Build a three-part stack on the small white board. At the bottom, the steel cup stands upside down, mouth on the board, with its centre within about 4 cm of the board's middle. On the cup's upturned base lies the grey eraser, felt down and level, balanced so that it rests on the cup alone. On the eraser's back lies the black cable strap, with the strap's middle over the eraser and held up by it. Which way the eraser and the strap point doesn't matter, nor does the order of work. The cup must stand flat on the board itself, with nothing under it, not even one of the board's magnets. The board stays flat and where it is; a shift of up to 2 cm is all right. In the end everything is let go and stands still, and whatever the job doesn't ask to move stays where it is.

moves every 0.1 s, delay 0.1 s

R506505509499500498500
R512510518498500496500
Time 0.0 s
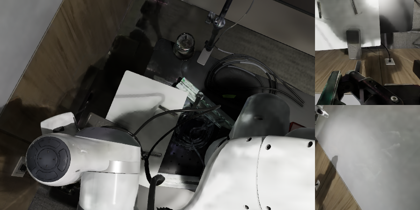C579 R464751267501600506455506411089e579653256

R524520536495500492500
R533527550493499489500
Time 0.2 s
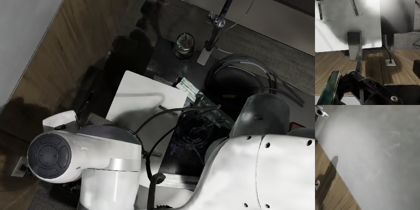C579 R465753269503600505455506411089e579653256

R540532561492499486500
R543535565492498485500
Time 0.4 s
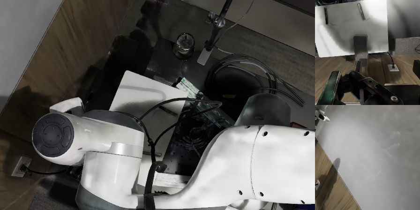C579 R470757276508600501455505411089e578653257

R544536565492498485500
R544536563491498484500
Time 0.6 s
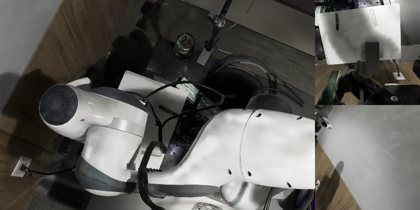C579 R477762286515599498455505411089e575652259

R544535563491498484500
R543535563491498484500
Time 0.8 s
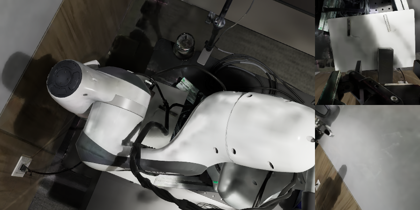C579 R484768295522597494455504411089e571650262

R543535563491498484500
R541534564490498484500
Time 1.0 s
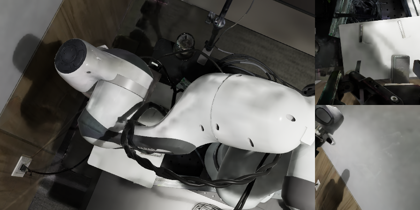C579 R491774304529595490456504410089e565649265

R539533565490498484500
R538533567490498484500
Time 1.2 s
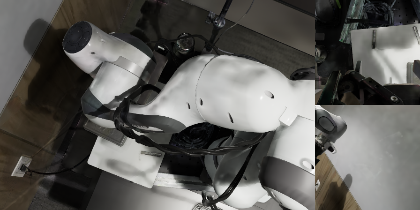C579 R498779313536592486456503410089e558649270

R538533568490498483500
R538534569490498483500
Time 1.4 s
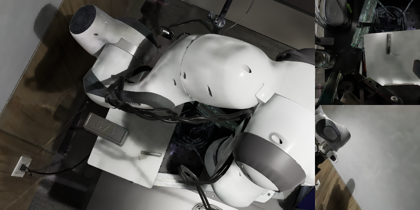C579 R504784322542589482457502410089e551649277

R538535569490498484500
R538536570491499486500
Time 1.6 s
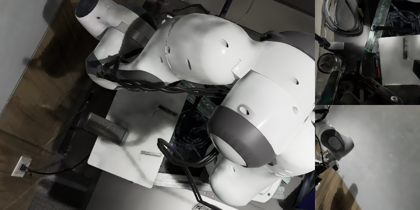C579 R511789331549585479457502410089e544651284

R536535567493499490500
R534533564496499493500
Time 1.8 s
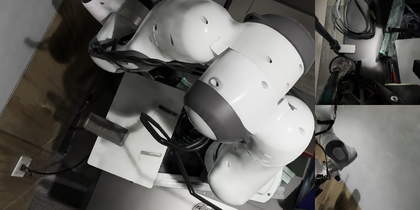C579 R517795340554581476458501409089e537654293

R528527555498498496500
R522524548
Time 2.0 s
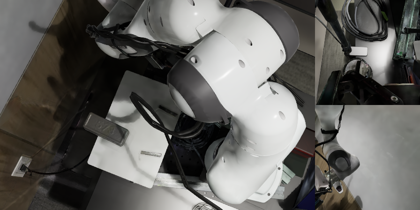C579 R523800348556578473457500410089e533658300

R515517537
R509512529
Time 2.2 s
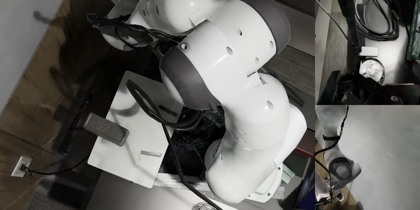C579 R527803354557577473457500410089e530661304

R504506521
R501502515
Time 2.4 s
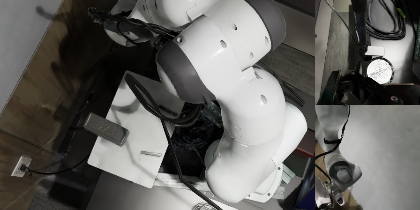C579 R528805357558577473457500410089e529662306

R500500512
R500499510
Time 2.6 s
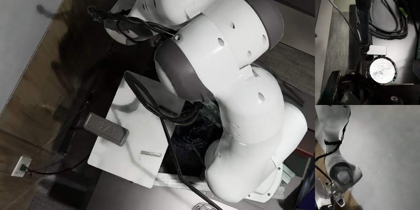C579 R528806358558577473458500409089e529663307

R500499509
R501499509
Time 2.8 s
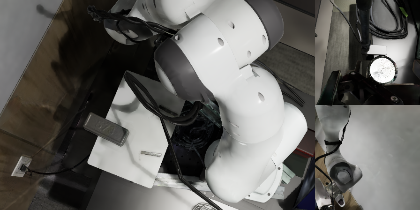C579 R528806358558577473458500409089e529663307

R501500508
R501500506
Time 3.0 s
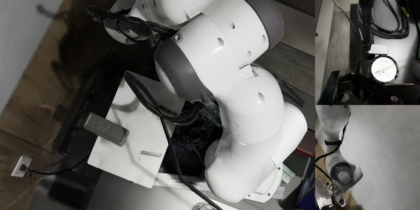C579 R528805359558577474459500409089e529663307

R501501503
hold
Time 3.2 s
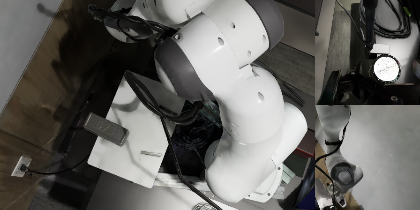C579 R528805360558578474459500409089e529663307

hold
hold
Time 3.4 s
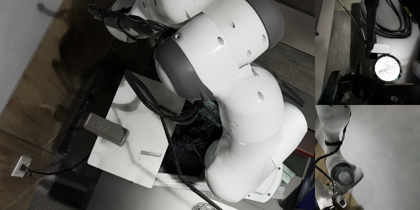C579 R529805360558578474459500409089e529663308

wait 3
R499502499
R499505499
R498512497
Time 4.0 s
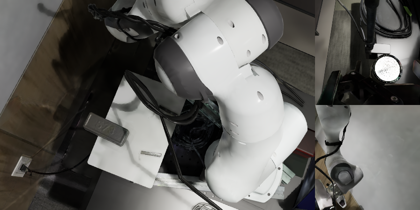C579 R528806360558578474459500409089e529663308

R498519496
R498523495
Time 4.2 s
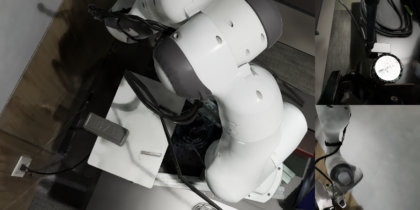C579 R528807360558578475459500409089e528664308

R498525495
R498522495
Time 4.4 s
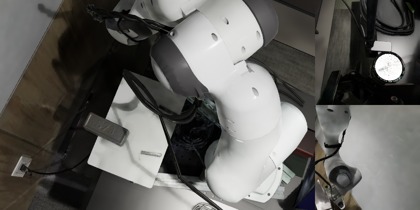C579 R528810360558578475460500408089e527665310

R498519496
R497514497
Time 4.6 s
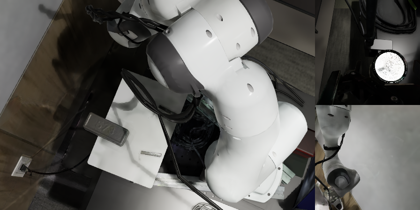C579 R529814359558578475461499408089e525667311

R496510498
R496505498
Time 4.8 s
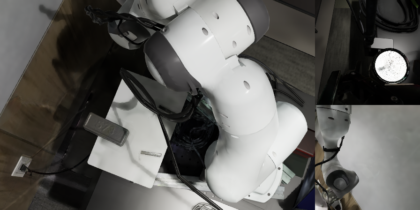C579 R529816359558577475461499408089e525668312

R496503498501503500500
R496501498501503500500
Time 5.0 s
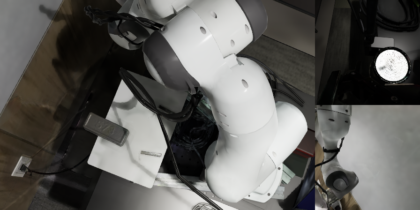C579 R529817359558577475461499408089e524668313

R496501498501503500500
R496501497501503500500
R497501497501503500500
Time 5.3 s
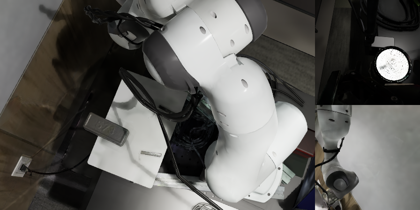C579 R529817360558577475461499408089e524669313

R497501497
R498501497
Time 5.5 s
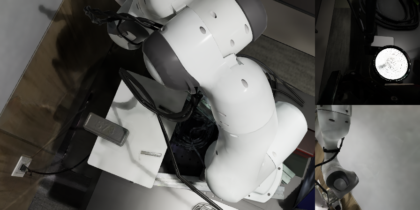C579 R528817359558578475460500408089e524669313

R499500498
hold
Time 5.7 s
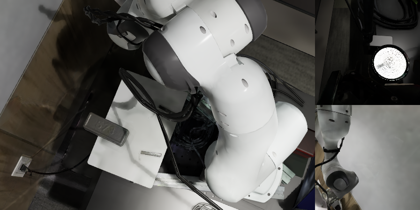C579 R528817359558578474459500409089e524669313

hold
hold
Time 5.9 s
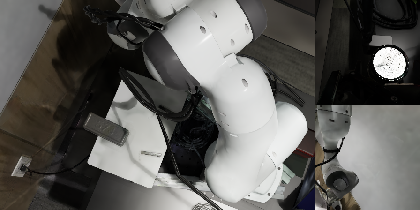C579 R528817359557578474459500409089e524669313

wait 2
R500499500500500500460
R500499500500500500460
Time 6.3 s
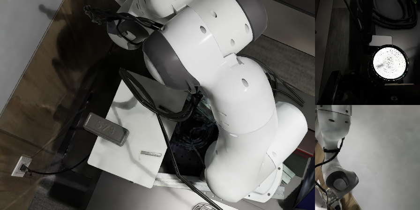C579 R528817359557578474458500409087e524669313

R500499500500500500460
R500499500500500500460
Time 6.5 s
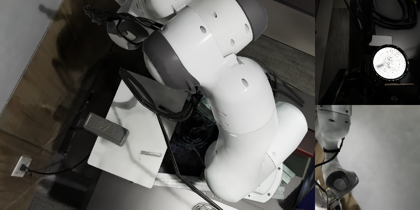C579 R528817359557578474458500409070e524669313

R500499500500500500460
R501499500500500500460
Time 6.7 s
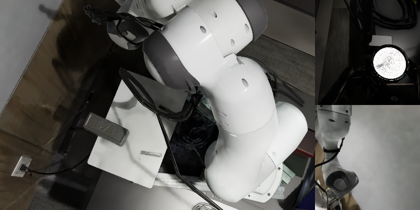C579 R528817359557578474458500409063e524669313

R501495500500500500460
R501492500500500500460
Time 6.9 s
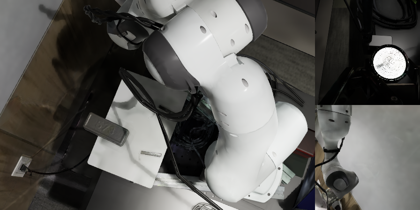C579 R528817359557578474458500409063e524669313

R501480500
R501468499499499499490
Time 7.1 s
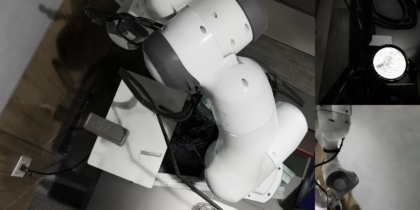C579 R528817359557578474458500409063e524668313

R501448499
R501432498
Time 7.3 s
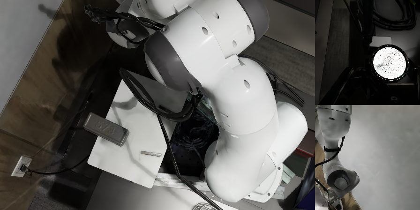C579 R528814359558577474458500409063e525667312

R496422488499497500490
R491418477499496500490
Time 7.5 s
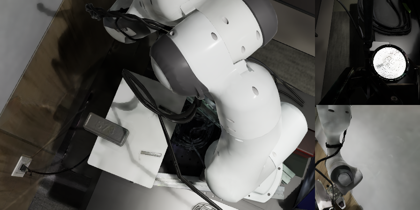C579 R527806360558577473457501410063e528664308

R480439454499495500490
R472461434498495500490
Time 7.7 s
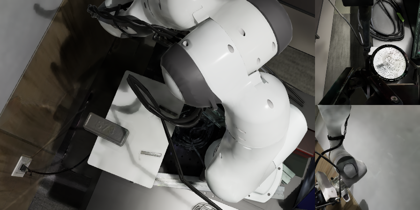C579 R525795358558577473457501410063e532659303

R468483419498496500490
R468494415499497499490
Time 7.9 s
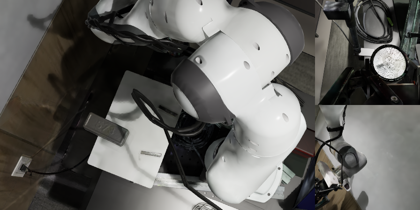C579 R519789350558577474459500409063e535656297

R469498416500497498490
R470497418
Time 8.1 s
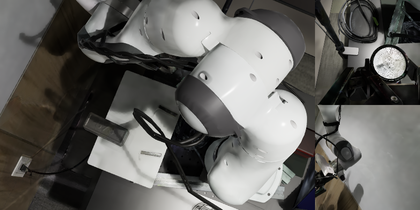C579 R513789338559577474461499408063e535655292

R470497420
R470497422500499499490
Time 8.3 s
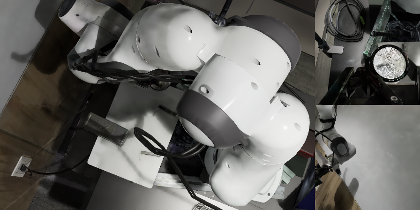C579 R507790326560576474462499408063e534654289

R476508433
R481520444
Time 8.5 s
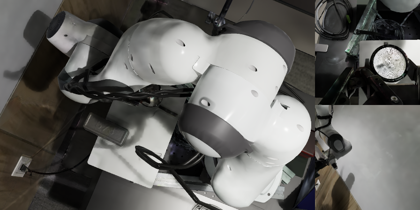C579 R500790314560576475463498407063e533654286

R490527463
R494534477
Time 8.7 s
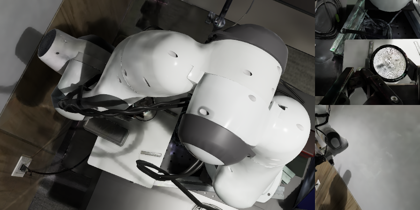C579 R497792305560576475463498407063e532654285

R498530488
R500524493
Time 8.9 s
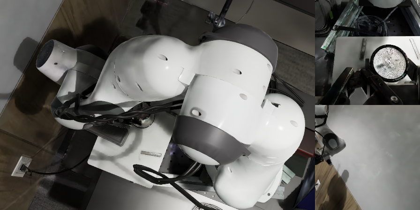C579 R496796302560576475463499407063e529655285

R500516495
R499510496
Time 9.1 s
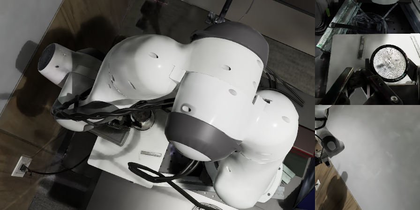C579 R496799301561575474463498407063e526656287

R499505497
R499503497
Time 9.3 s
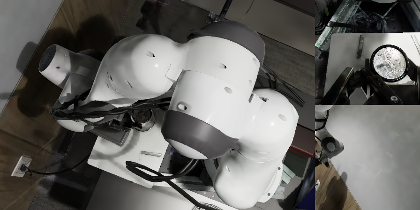C579 R496801301561575474463498407063e525657287

R499502498
R499502498
R499502498
R500502498
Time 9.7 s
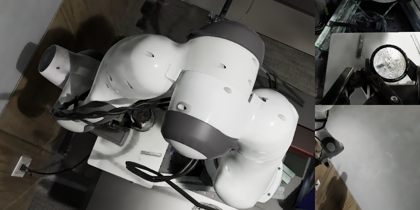C579 R496801301560575474463498407063e525657287

R501502498
R502501499
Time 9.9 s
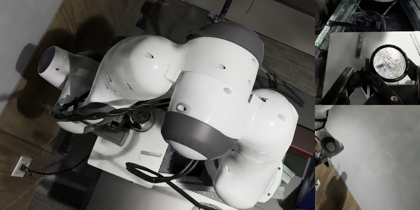C579 R495801301560576475463499407063e525657287

R502501500
R502501501
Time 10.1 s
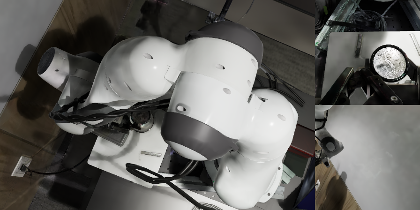C579 R495801300560576475463499407063e525657287

R502500501
hold
hold
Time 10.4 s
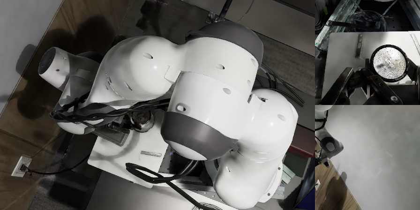C579 R496801300560576475463499407063e525657287

hold
hold
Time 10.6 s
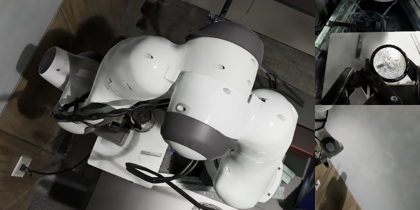C579 R496801300560576475462499407063e525657287

R500499500500499500526
R500499500500499500526
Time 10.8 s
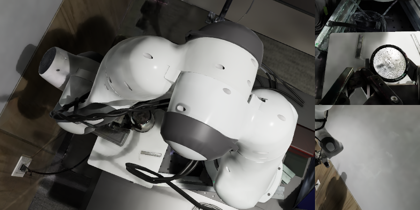C579 R496801300560576475463499407063e525657287

R499496501501500501526
R498492502501500502519
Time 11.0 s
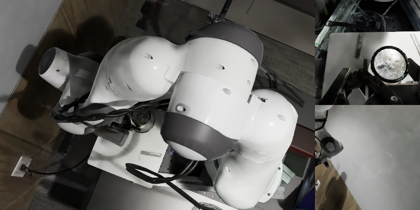C579 R496801300561576475463499407074e525657287

R495482503503501506510
R492473504504502509500
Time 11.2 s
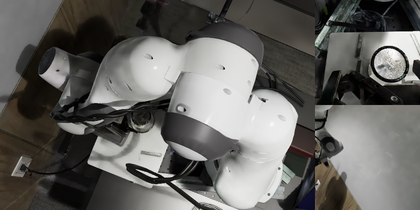C579 R495801300560576475463499407088e526657287

R484460502507503515500
R478451500509504519500
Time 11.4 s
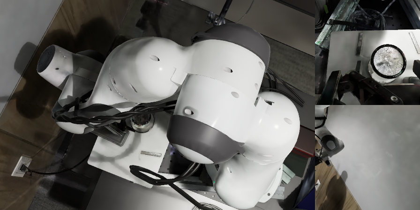C579 R493798301557579476462499408089e529655285

R462460489511505524500
R448474478513505527500
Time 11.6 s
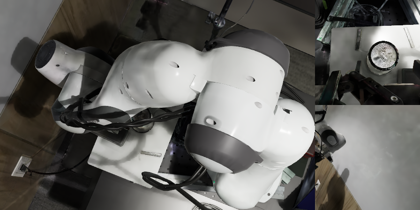C579 R488792302549584478460499408089e535652281

R450502474511504521500
R458526475508503513500
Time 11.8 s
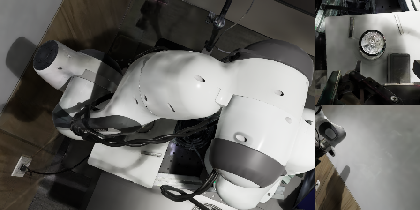C579 R480788299536592482458499409089e542650277

R473540483504502505500
R481547491
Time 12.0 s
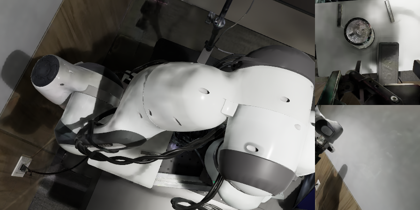C579 R474790295528595486457500410089e542650275

R486541497
R489533499
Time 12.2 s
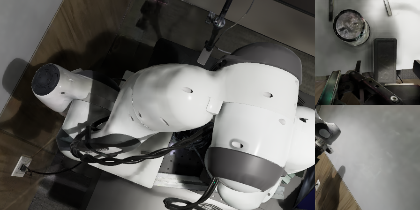C579 R472796294527595487456500410089e538651277

R490519500
R490509501
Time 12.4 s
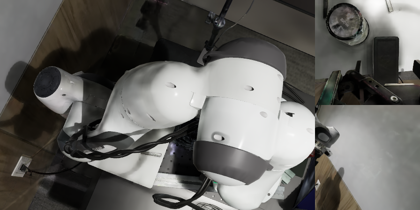C579 R471801293527595486456500410089e533653279

R491503501
R492501501
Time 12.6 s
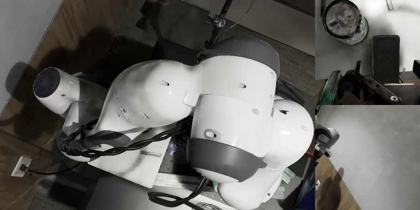C579 R471802293528595486456499410089e532653279

R494502501
R494502501
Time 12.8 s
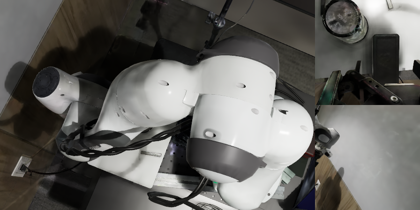C579 R470802293527595486455499410089e532653279

R496502501
R497502502
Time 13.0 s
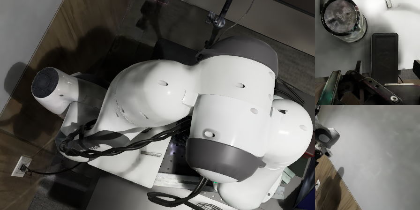C579 R469802293527595486455500411089e531653279

R499502502
R501501503
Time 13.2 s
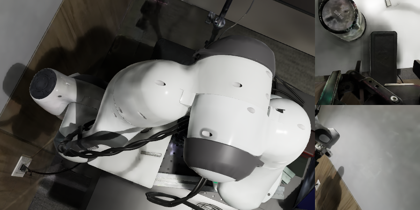C579 R469803293528595486456500410089e530654280

R502500502
R502499501
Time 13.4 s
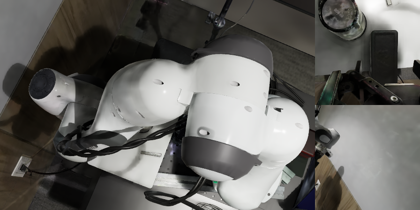C579 R468803293528595486456500410089e530654280

R502498500
R501498500
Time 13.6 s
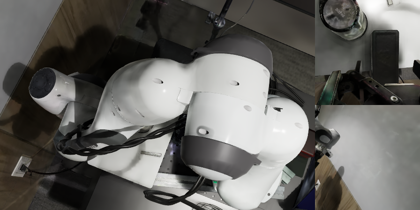C579 R469803294528595486456500410089e530654280

R501498499
R501498500
R501498500
R501498500
R501498500
R501498500
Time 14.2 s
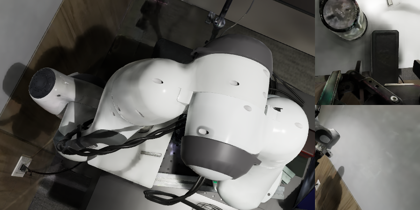C579 R469803294528595486456500410089e530654280

hold
hold
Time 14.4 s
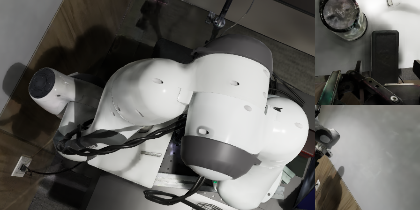C579 R469803294528595486456500410089e530654280

hold
R501502500
R501505500
R501512500
R500519500
R500523499
R499526500
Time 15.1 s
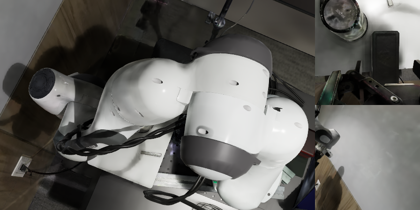C579 R469804294529595486456500410089e529654281

R498524500
R498521500
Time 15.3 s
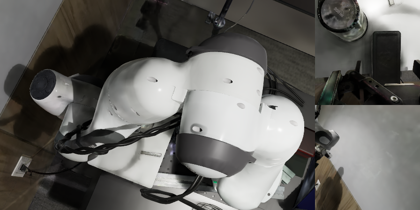C579 R469806293529595486456500410089e528655281

R497516501
R497512501
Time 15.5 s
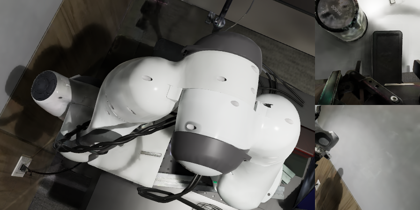C579 R470808293530594486456500410089e526656282

R496509502
R496509502
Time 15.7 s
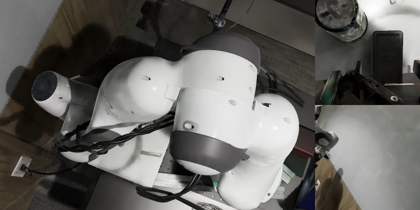C579 R470809293530594486456500410089e526656282

R496508502
R496508502
R497508501
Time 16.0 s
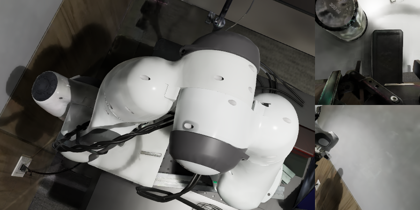C579 R469809293529595486456500410089e525656282

R499507501
R500504501
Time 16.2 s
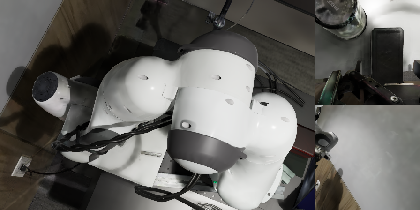C579 R469810293528595486456500410089e525656283

hold
hold
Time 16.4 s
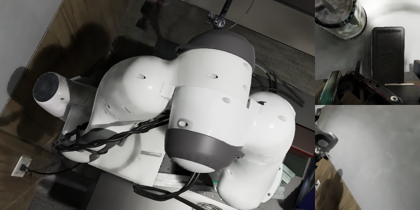C579 R469811293528595486456500410089e524657283

hold
hold
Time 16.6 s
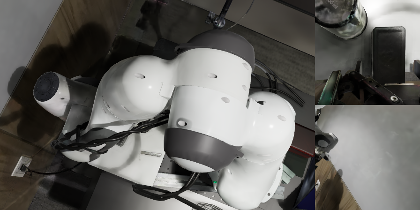C579 R469811294528595486456500410089e524657283

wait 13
R502500499
R502500499500500500460
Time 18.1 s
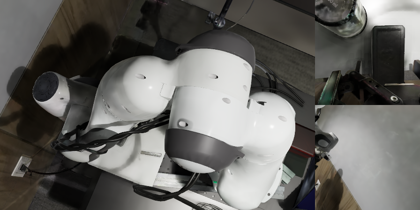C579 R468811294528595487456500410089e524657283

R502500499500500500460
R502500499500500500460
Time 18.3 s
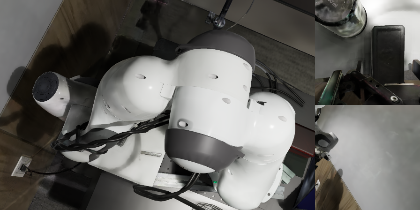C579 R468811294528595487456500410081e524657283

R502499499500500500460
R502499500500500500460
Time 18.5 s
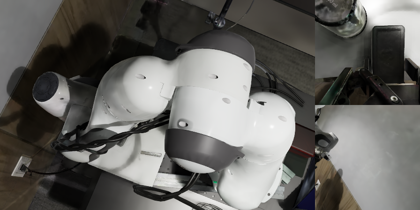C579 R468811294528595487456500410060e524657283

R502499500500500500460
R501499500500500500460
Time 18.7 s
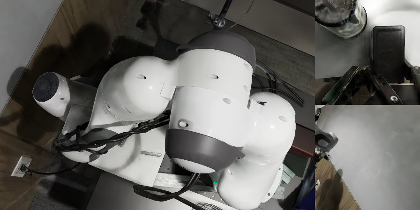C579 R469811294528595487456500410050e524657283

R501499500500500500460
R500496500500500500460
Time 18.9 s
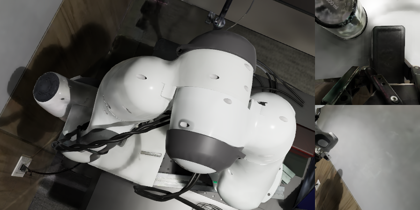C579 R469811294528595487456500410050e524656283

R500493500
R500480500
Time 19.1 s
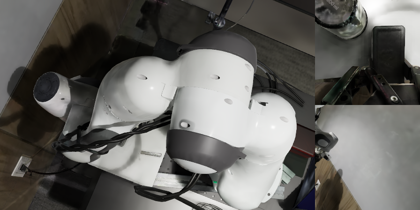C579 R469810294528595487456500410050e525656283

R500469500
R499449499
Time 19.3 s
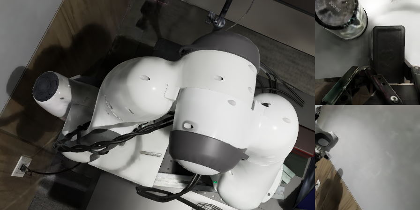C579 R469808294528595487456501410050e526655282

R498434499
R505433500499508501490
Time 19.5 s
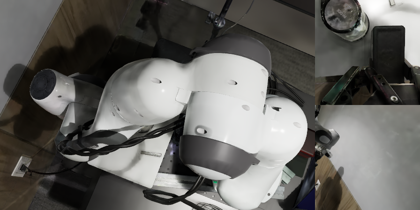C579 R470802294529595488456502410050e531653280

R511439501499517501490
R520460503499529501490
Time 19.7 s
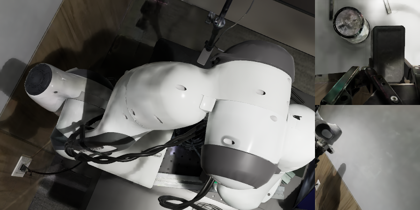C579 R470792294529595487453502412050e539651276

R527479506500538501490
R531494507500544501490
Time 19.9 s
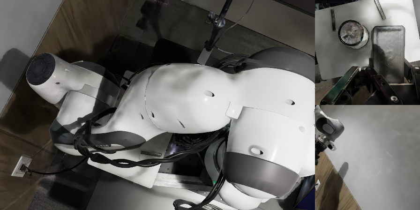C579 R473785295526595483442502419050e546650273

R532500507500547500490
R530501508500548501490
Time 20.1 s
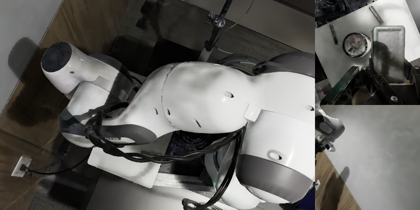C579 R478784296523595478426503433050e551649272

R528501509502548501490
R526502510502549502490
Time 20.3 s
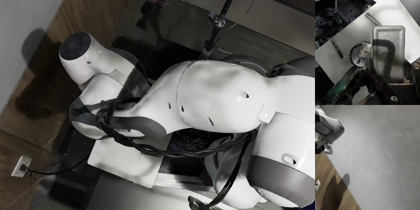C579 R483784297519594473412504452050e556649270

R526502510503549502490
R522509509503536502490
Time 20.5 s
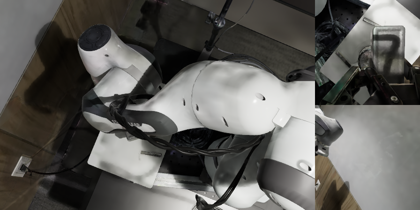C579 R488785298513595470403505474050e560649268

R519515509503523503490
R510517507502512503490
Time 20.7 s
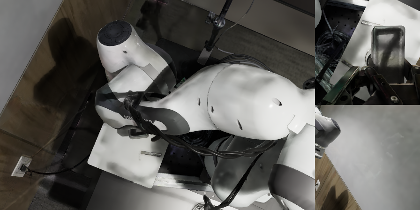C579 R492786299507595469400505492050e565649265

R503516505501507502490
R497512505501505502490
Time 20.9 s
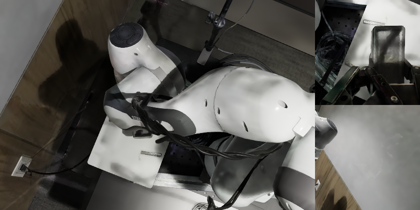C579 R495788300505595470400504496050e566649264

R494509506501504502490
R493507506501503501490
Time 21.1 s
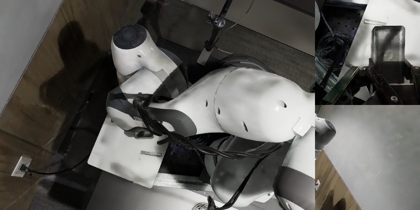C579 R495789299505595470400504497050e566649264

R493506506500503501490
R493505505
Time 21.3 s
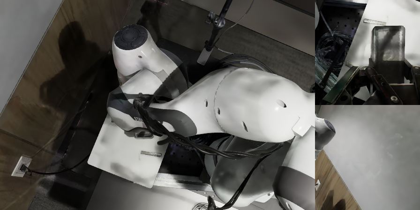C579 R495789299504595470400504498050e566649264

R493505505
R493505506
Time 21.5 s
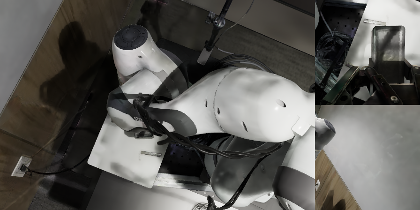C579 R495790299504595470400504498050e566649264

R494504505
R496503504
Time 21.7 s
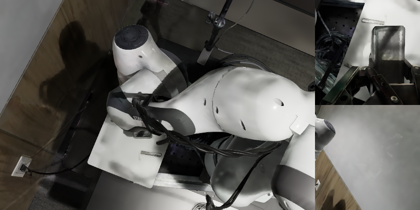C579 R494790300503595470400503500050e565649265

R496501503
R497499502
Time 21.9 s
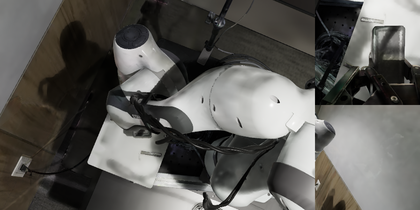C579 R494791300503595470400503501050e564649265

R497498501
R498498500
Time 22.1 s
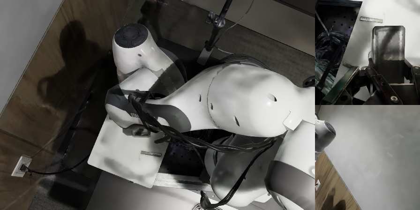C579 R494791301503595470400503501050e563649266

hold
hold
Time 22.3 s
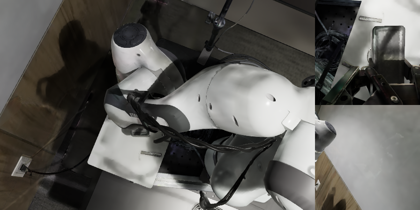C579 R493791301503595470400503501050e563649266

R502499499
R502499499
R502500499
R502499499
R502499499
R502500499
R502500499
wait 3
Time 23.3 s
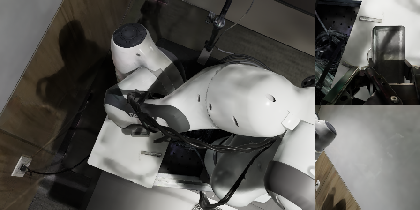C579 R493791301503595470400503500050e563649266

hold
hold
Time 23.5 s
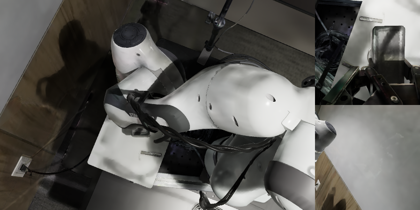C579 R493791301503595470400503500050e563649266

R500499500500500500520
R500499500500500500520
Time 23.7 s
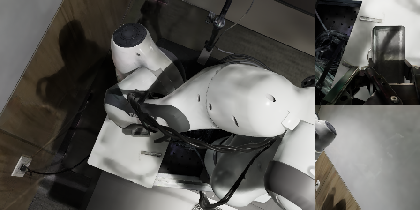C579 R493791301503595470400503500050e563649266

R500495500499501500520
R500492500499503500513
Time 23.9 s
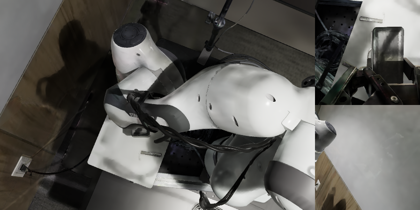C579 R494791301503595470400503500061e563649266

R500480500496507500500
R500470501494511501500
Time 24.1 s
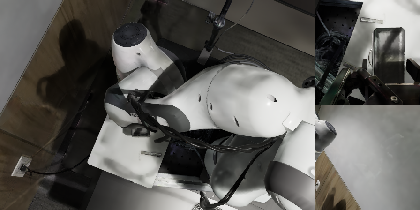C579 R494790300503595469400504501070e564649265

R516466505491517501500
R532467510488522500500
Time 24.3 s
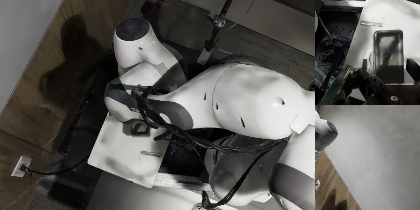C579 R495787300502594465400504505070e566649264

R553479514485527500500
R568490516483531500500
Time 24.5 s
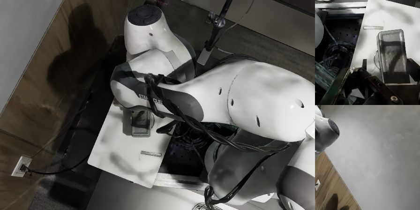C579 R499782302498591458401504514070e570650261

R576511515484529499500
R577527512485526499500
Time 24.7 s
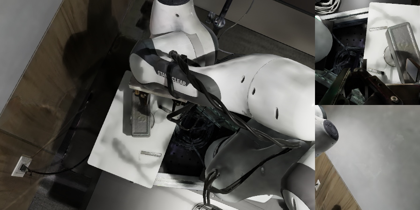C579 R509780305490587451405506530070e572651258

R559546505490516499500
R543559500494508498500
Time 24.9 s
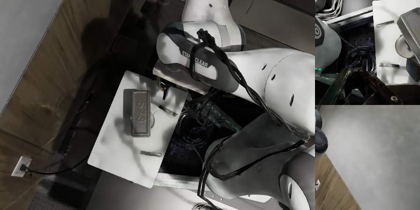C579 R520783307482583447409507542070e573651259

R527563500498502496500
R520563499499499495500
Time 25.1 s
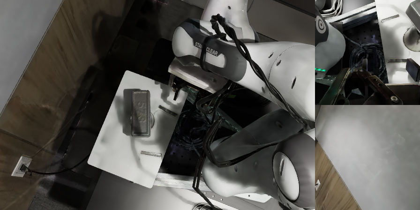C579 R526790306478581446412506546070e570650263

R513551500499499496500
R510540502499499496500
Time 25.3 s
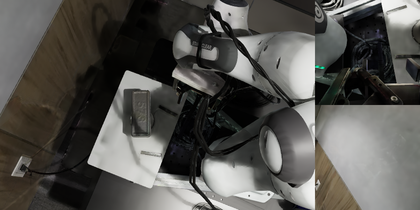C579 R528798305479581445412508546070e566649271

R507526504500500497500
R504516506
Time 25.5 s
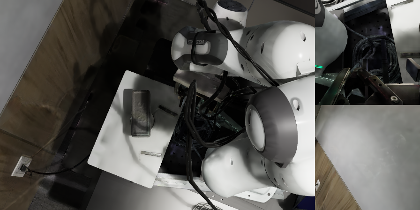C579 R529803304479580444411509545070e562649278

R502509508
R501507508
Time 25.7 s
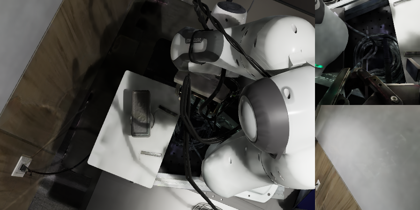C579 R530805304480580444411510545070e560649280

R500506508
R500506508
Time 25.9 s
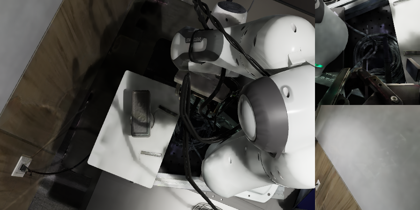C579 R530805304480580444411509546070e560649281

R501505506
R501504504
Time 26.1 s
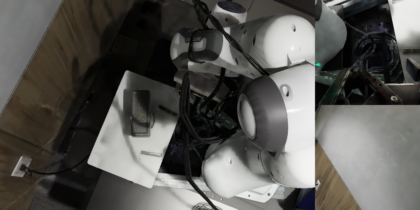C579 R530805305480581445412509546070e560649281

R501503502
hold
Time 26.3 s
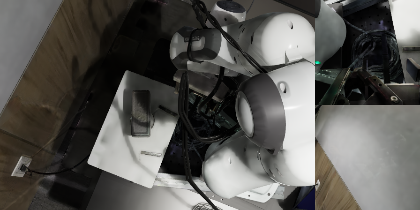C579 R530806306481581445412510546070e559650282

hold
hold
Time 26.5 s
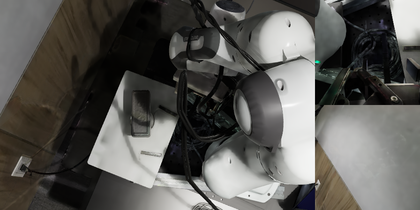C579 R530806306481581445412510546070e558650283

hold
hold
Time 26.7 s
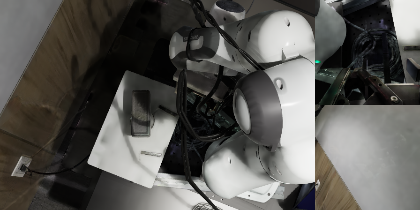C579 R530806306481581445412510546070e558650283

R500499499500500500460
R500498499500500500460
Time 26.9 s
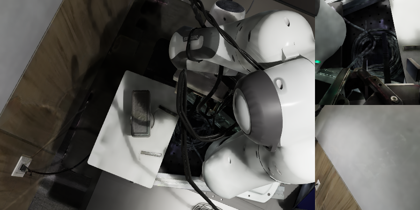C579 R530806306481581445412510546069e558650283

R499501498500500500461
R498503497500500500472
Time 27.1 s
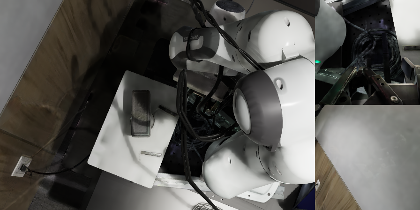C579 R530806306481581445412510546052e558650283

R497508494500500500482
R496514491500500500492
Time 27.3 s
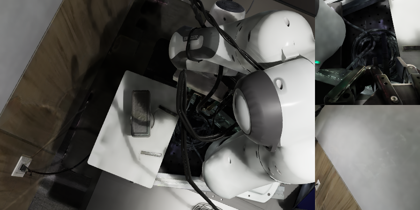C579 R530807306481581445412510546032e558650284

R497519490
R499522489
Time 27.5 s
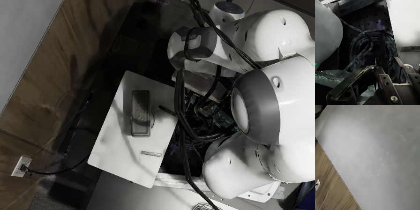C579 R529808306479581446412510547028e557650285

R502521491
R503520493
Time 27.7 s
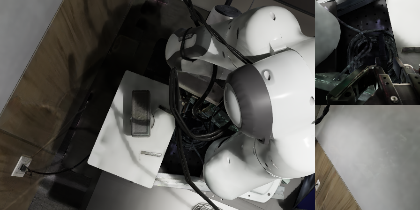C579 R528810305479581446413509548028e554650287

R503515495
R502512497
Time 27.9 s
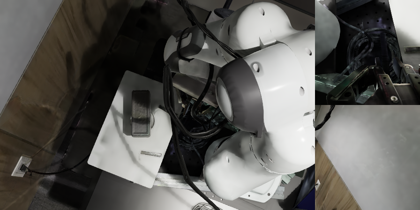C579 R528813304479581445413510548028e552651290

R500507499
R499505500
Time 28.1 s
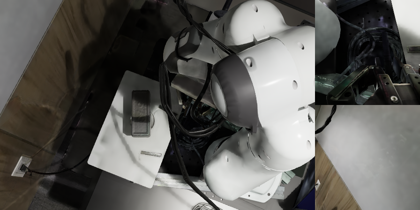C579 R529814303480581445413510547028e550652292

R499503500
R499503499
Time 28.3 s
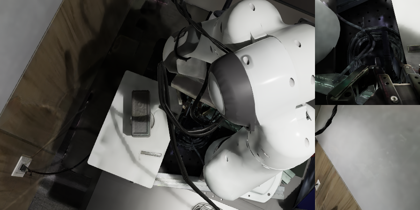C579 R529815304480581445413510547028e550652293

R500502499
R500502499
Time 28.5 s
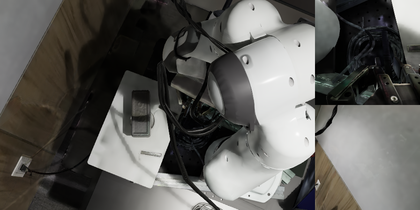C579 R529815304480581445412510547028e549652293

R500502499
hold
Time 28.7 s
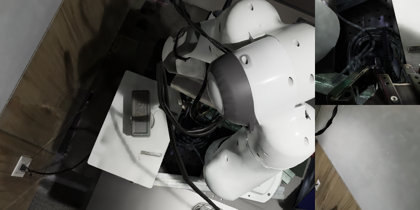C579 R529815303481581445412510546028e549652293

hold
hold
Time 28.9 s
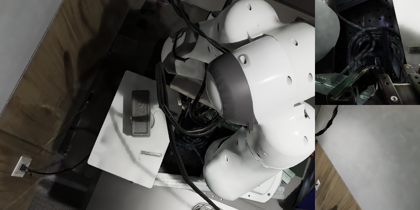C579 R529815303481581445412510546028e549652293

hold
hold
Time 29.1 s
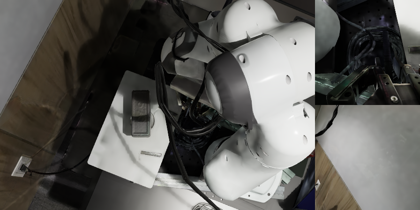C579 R529815303481581445412510546028e548652293

hold
R500499500500500500471
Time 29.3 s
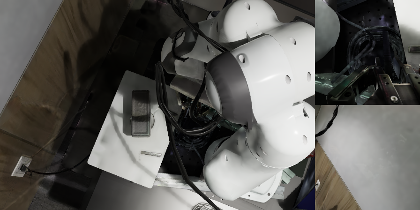C579 R529815303481581445412510546028e548652293

R500499500500500500471
R500499500500500500474
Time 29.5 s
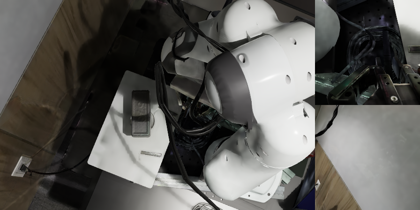C579 R529815303481581445412510546021e548652293

R500499500500500500485
R500499500500500500489
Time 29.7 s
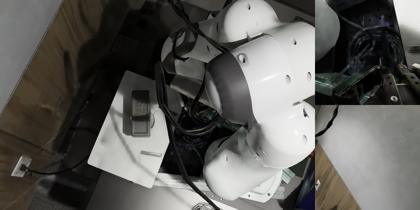C579 R529815303481581445412510546011e548652293

R500499500500500500489
R500496501500499500489
R501493501
R502483503499496501490
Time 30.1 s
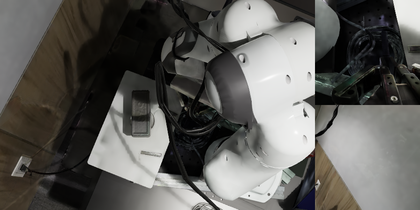C579 R529815304481581445412510546011e549652293

R503472504499494501490
R499454505498492501490
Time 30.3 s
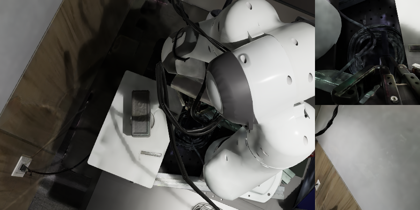C579 R530814304483581444410510543011e550652292

R496438506498491502490
R485425501498488502490
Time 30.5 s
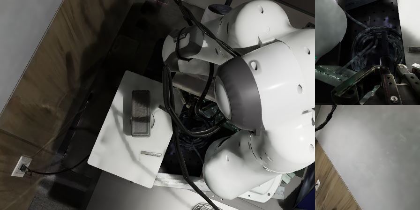C579 R530810305486580442408510537011e553651288

R476417495498487503490
R464418488498485502490
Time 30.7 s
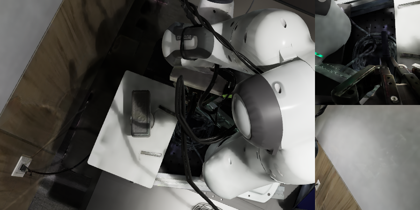C579 R528800306488579440405509531011e559649280

R457423484499483501490
R444444482499482500490
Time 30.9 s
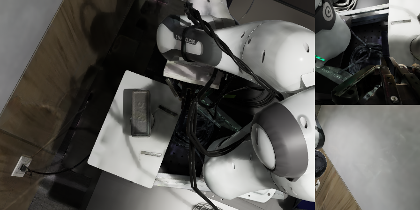C579 R522788306490578438403506523011e565649272

R433464483498481499490
R431484484497484499490
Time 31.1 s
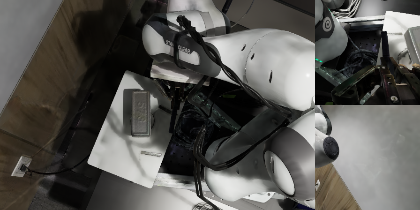C579 R514779304494579438401504514011e567649267

R434499487495485497490
R453512491495491496490
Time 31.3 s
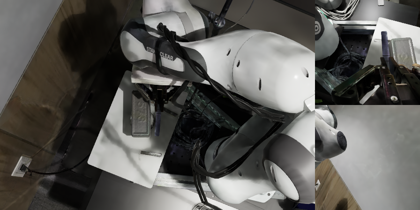C579 R503776302498579439400502505011e565649269

R469522496495495496490
R483523500496499496490
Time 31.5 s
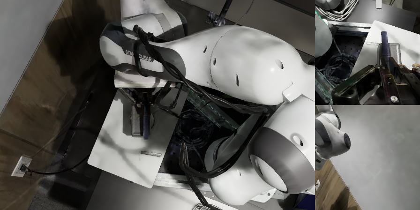C579 R496777300503578438400503499011e559649274

R492520501498500498490
R495513501
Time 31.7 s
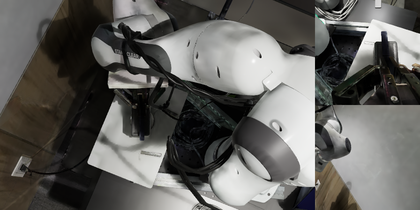C579 R494781300505577436400505499011e554649277

R495507500
R495503499
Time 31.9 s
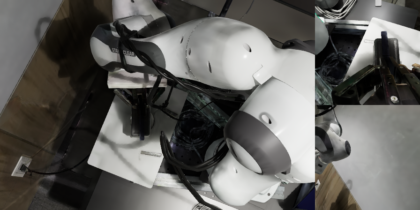C579 R494783300505577436400505499011e552649279

R495501499
R496501498
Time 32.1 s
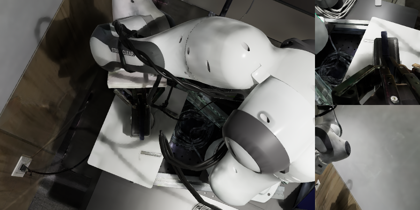C579 R494783300505577436400505499011e551649279

R496501498
R496501498
R497501498
R498501499
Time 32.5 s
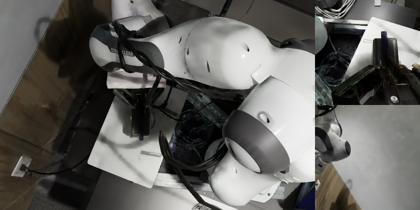C579 R494783300505577436400505498011e551649279

hold
hold
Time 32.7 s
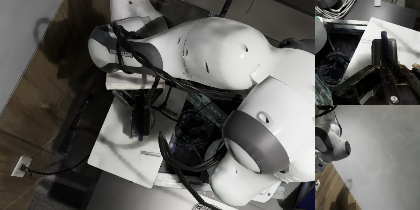C579 R493783300505577436400505498011e551649279

hold
hold
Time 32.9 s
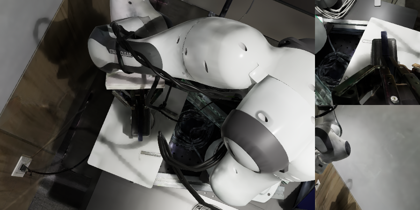C579 R493784300505577436400505498011e551649280

hold
hold
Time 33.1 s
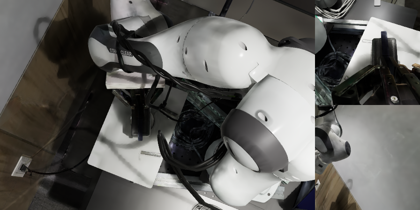C579 R493784300505577436400505498011e551649280

hold
hold
R500499500500500500540
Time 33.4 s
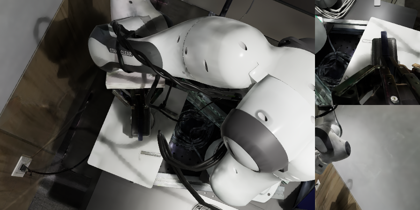C579 R493784300505577436400505498011e551649280

R500499500500500500540
R500497500500500500540
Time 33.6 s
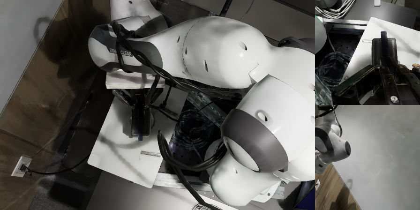C579 R493784300505577436400505498017e551649280

R500494500500500500540
R500486500500500499540
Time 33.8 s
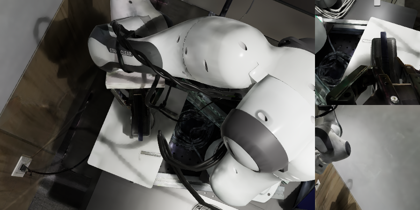C579 R493784300505577436400505498036e551649280

R501477499499500499540
R502462500499500499538
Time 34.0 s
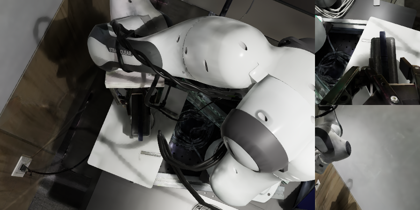C579 R492783301505577436400504498055e551649280

R503448502500500499529
R505441507501501498519
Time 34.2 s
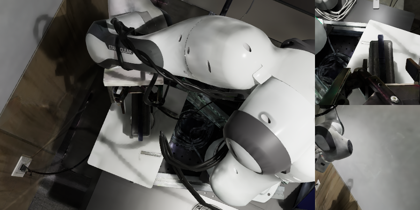C579 R491779300504576435400504498074e552649279

R507439510502501498510
R509446511502501497500
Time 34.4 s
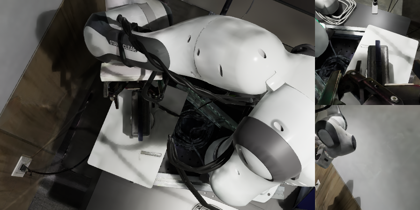C579 R491771301504576435400503497089e556649276

R510454510501501497500
R510466508501501496500
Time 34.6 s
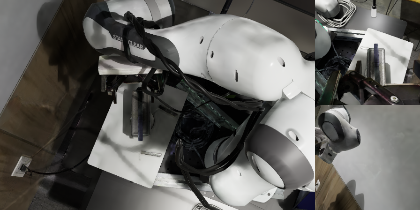C579 R490763303503576435400502498089e559649274

R510476506501501496500
R510485504501501496500
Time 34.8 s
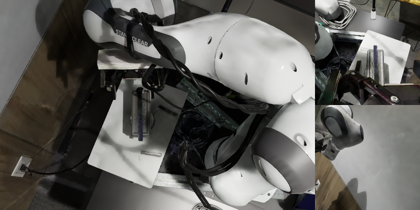C579 R490758304503576435400502498089e561649272

R511491502501501496500
R511494501501501496500
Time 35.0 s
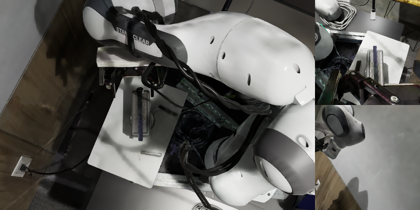C579 R490757305503576435400501498089e562649272

R511495501501501496500
R511495501501500496500
R511495501501500496500
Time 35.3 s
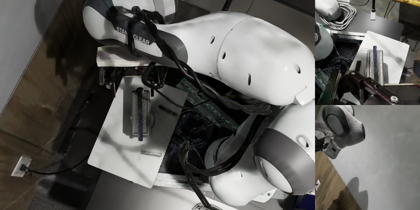C579 R490756305503576435400502498089e562649272

R509496500501501497500
R505497500
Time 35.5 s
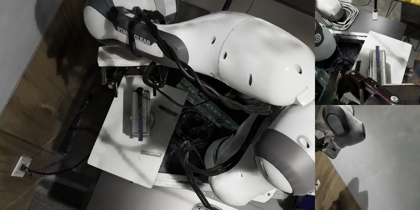C579 R492756305504576435400504498089e562649272

R502498499
hold
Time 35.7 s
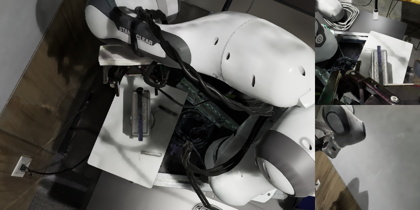C579 R493755305504576435400505499089e563649271

R500501498
R500502498
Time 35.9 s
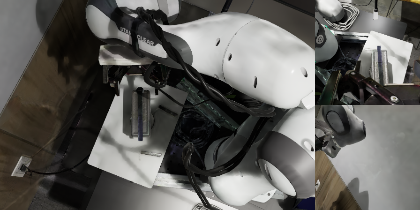C579 R493755305504576436400505499089e563649271

R500502499
R501502499
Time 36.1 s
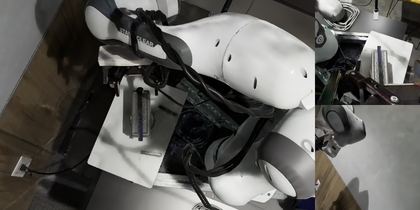C579 R493755305505576436400505499089e563649271

R501502500
R501502500
hold
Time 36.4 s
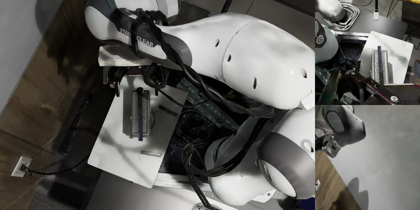C579 R493755305505576436400505499089e563649271

hold
hold
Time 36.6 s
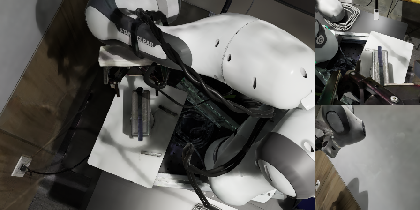C579 R493755305505576436400505499089e563649271

hold
hold
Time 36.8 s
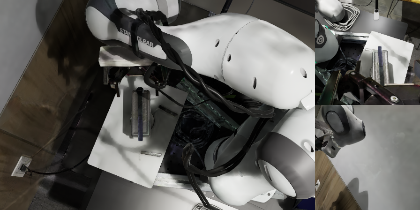C579 R493755305505576435400505499089e563649271

hold
hold
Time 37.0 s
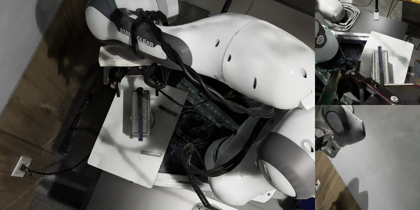C579 R493755305505576435400505499089e563649271

hold
hold
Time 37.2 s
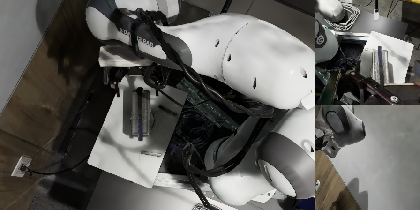C579 R493755305505576435400505499089e563649271

hold
hold
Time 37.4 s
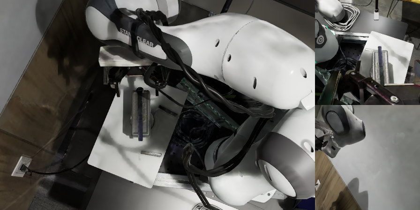C579 R493755305505576435400505499089e563649271

hold
hold
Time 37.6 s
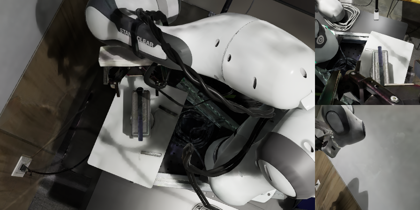C579 R493755305505576435400505499089e563649271

done
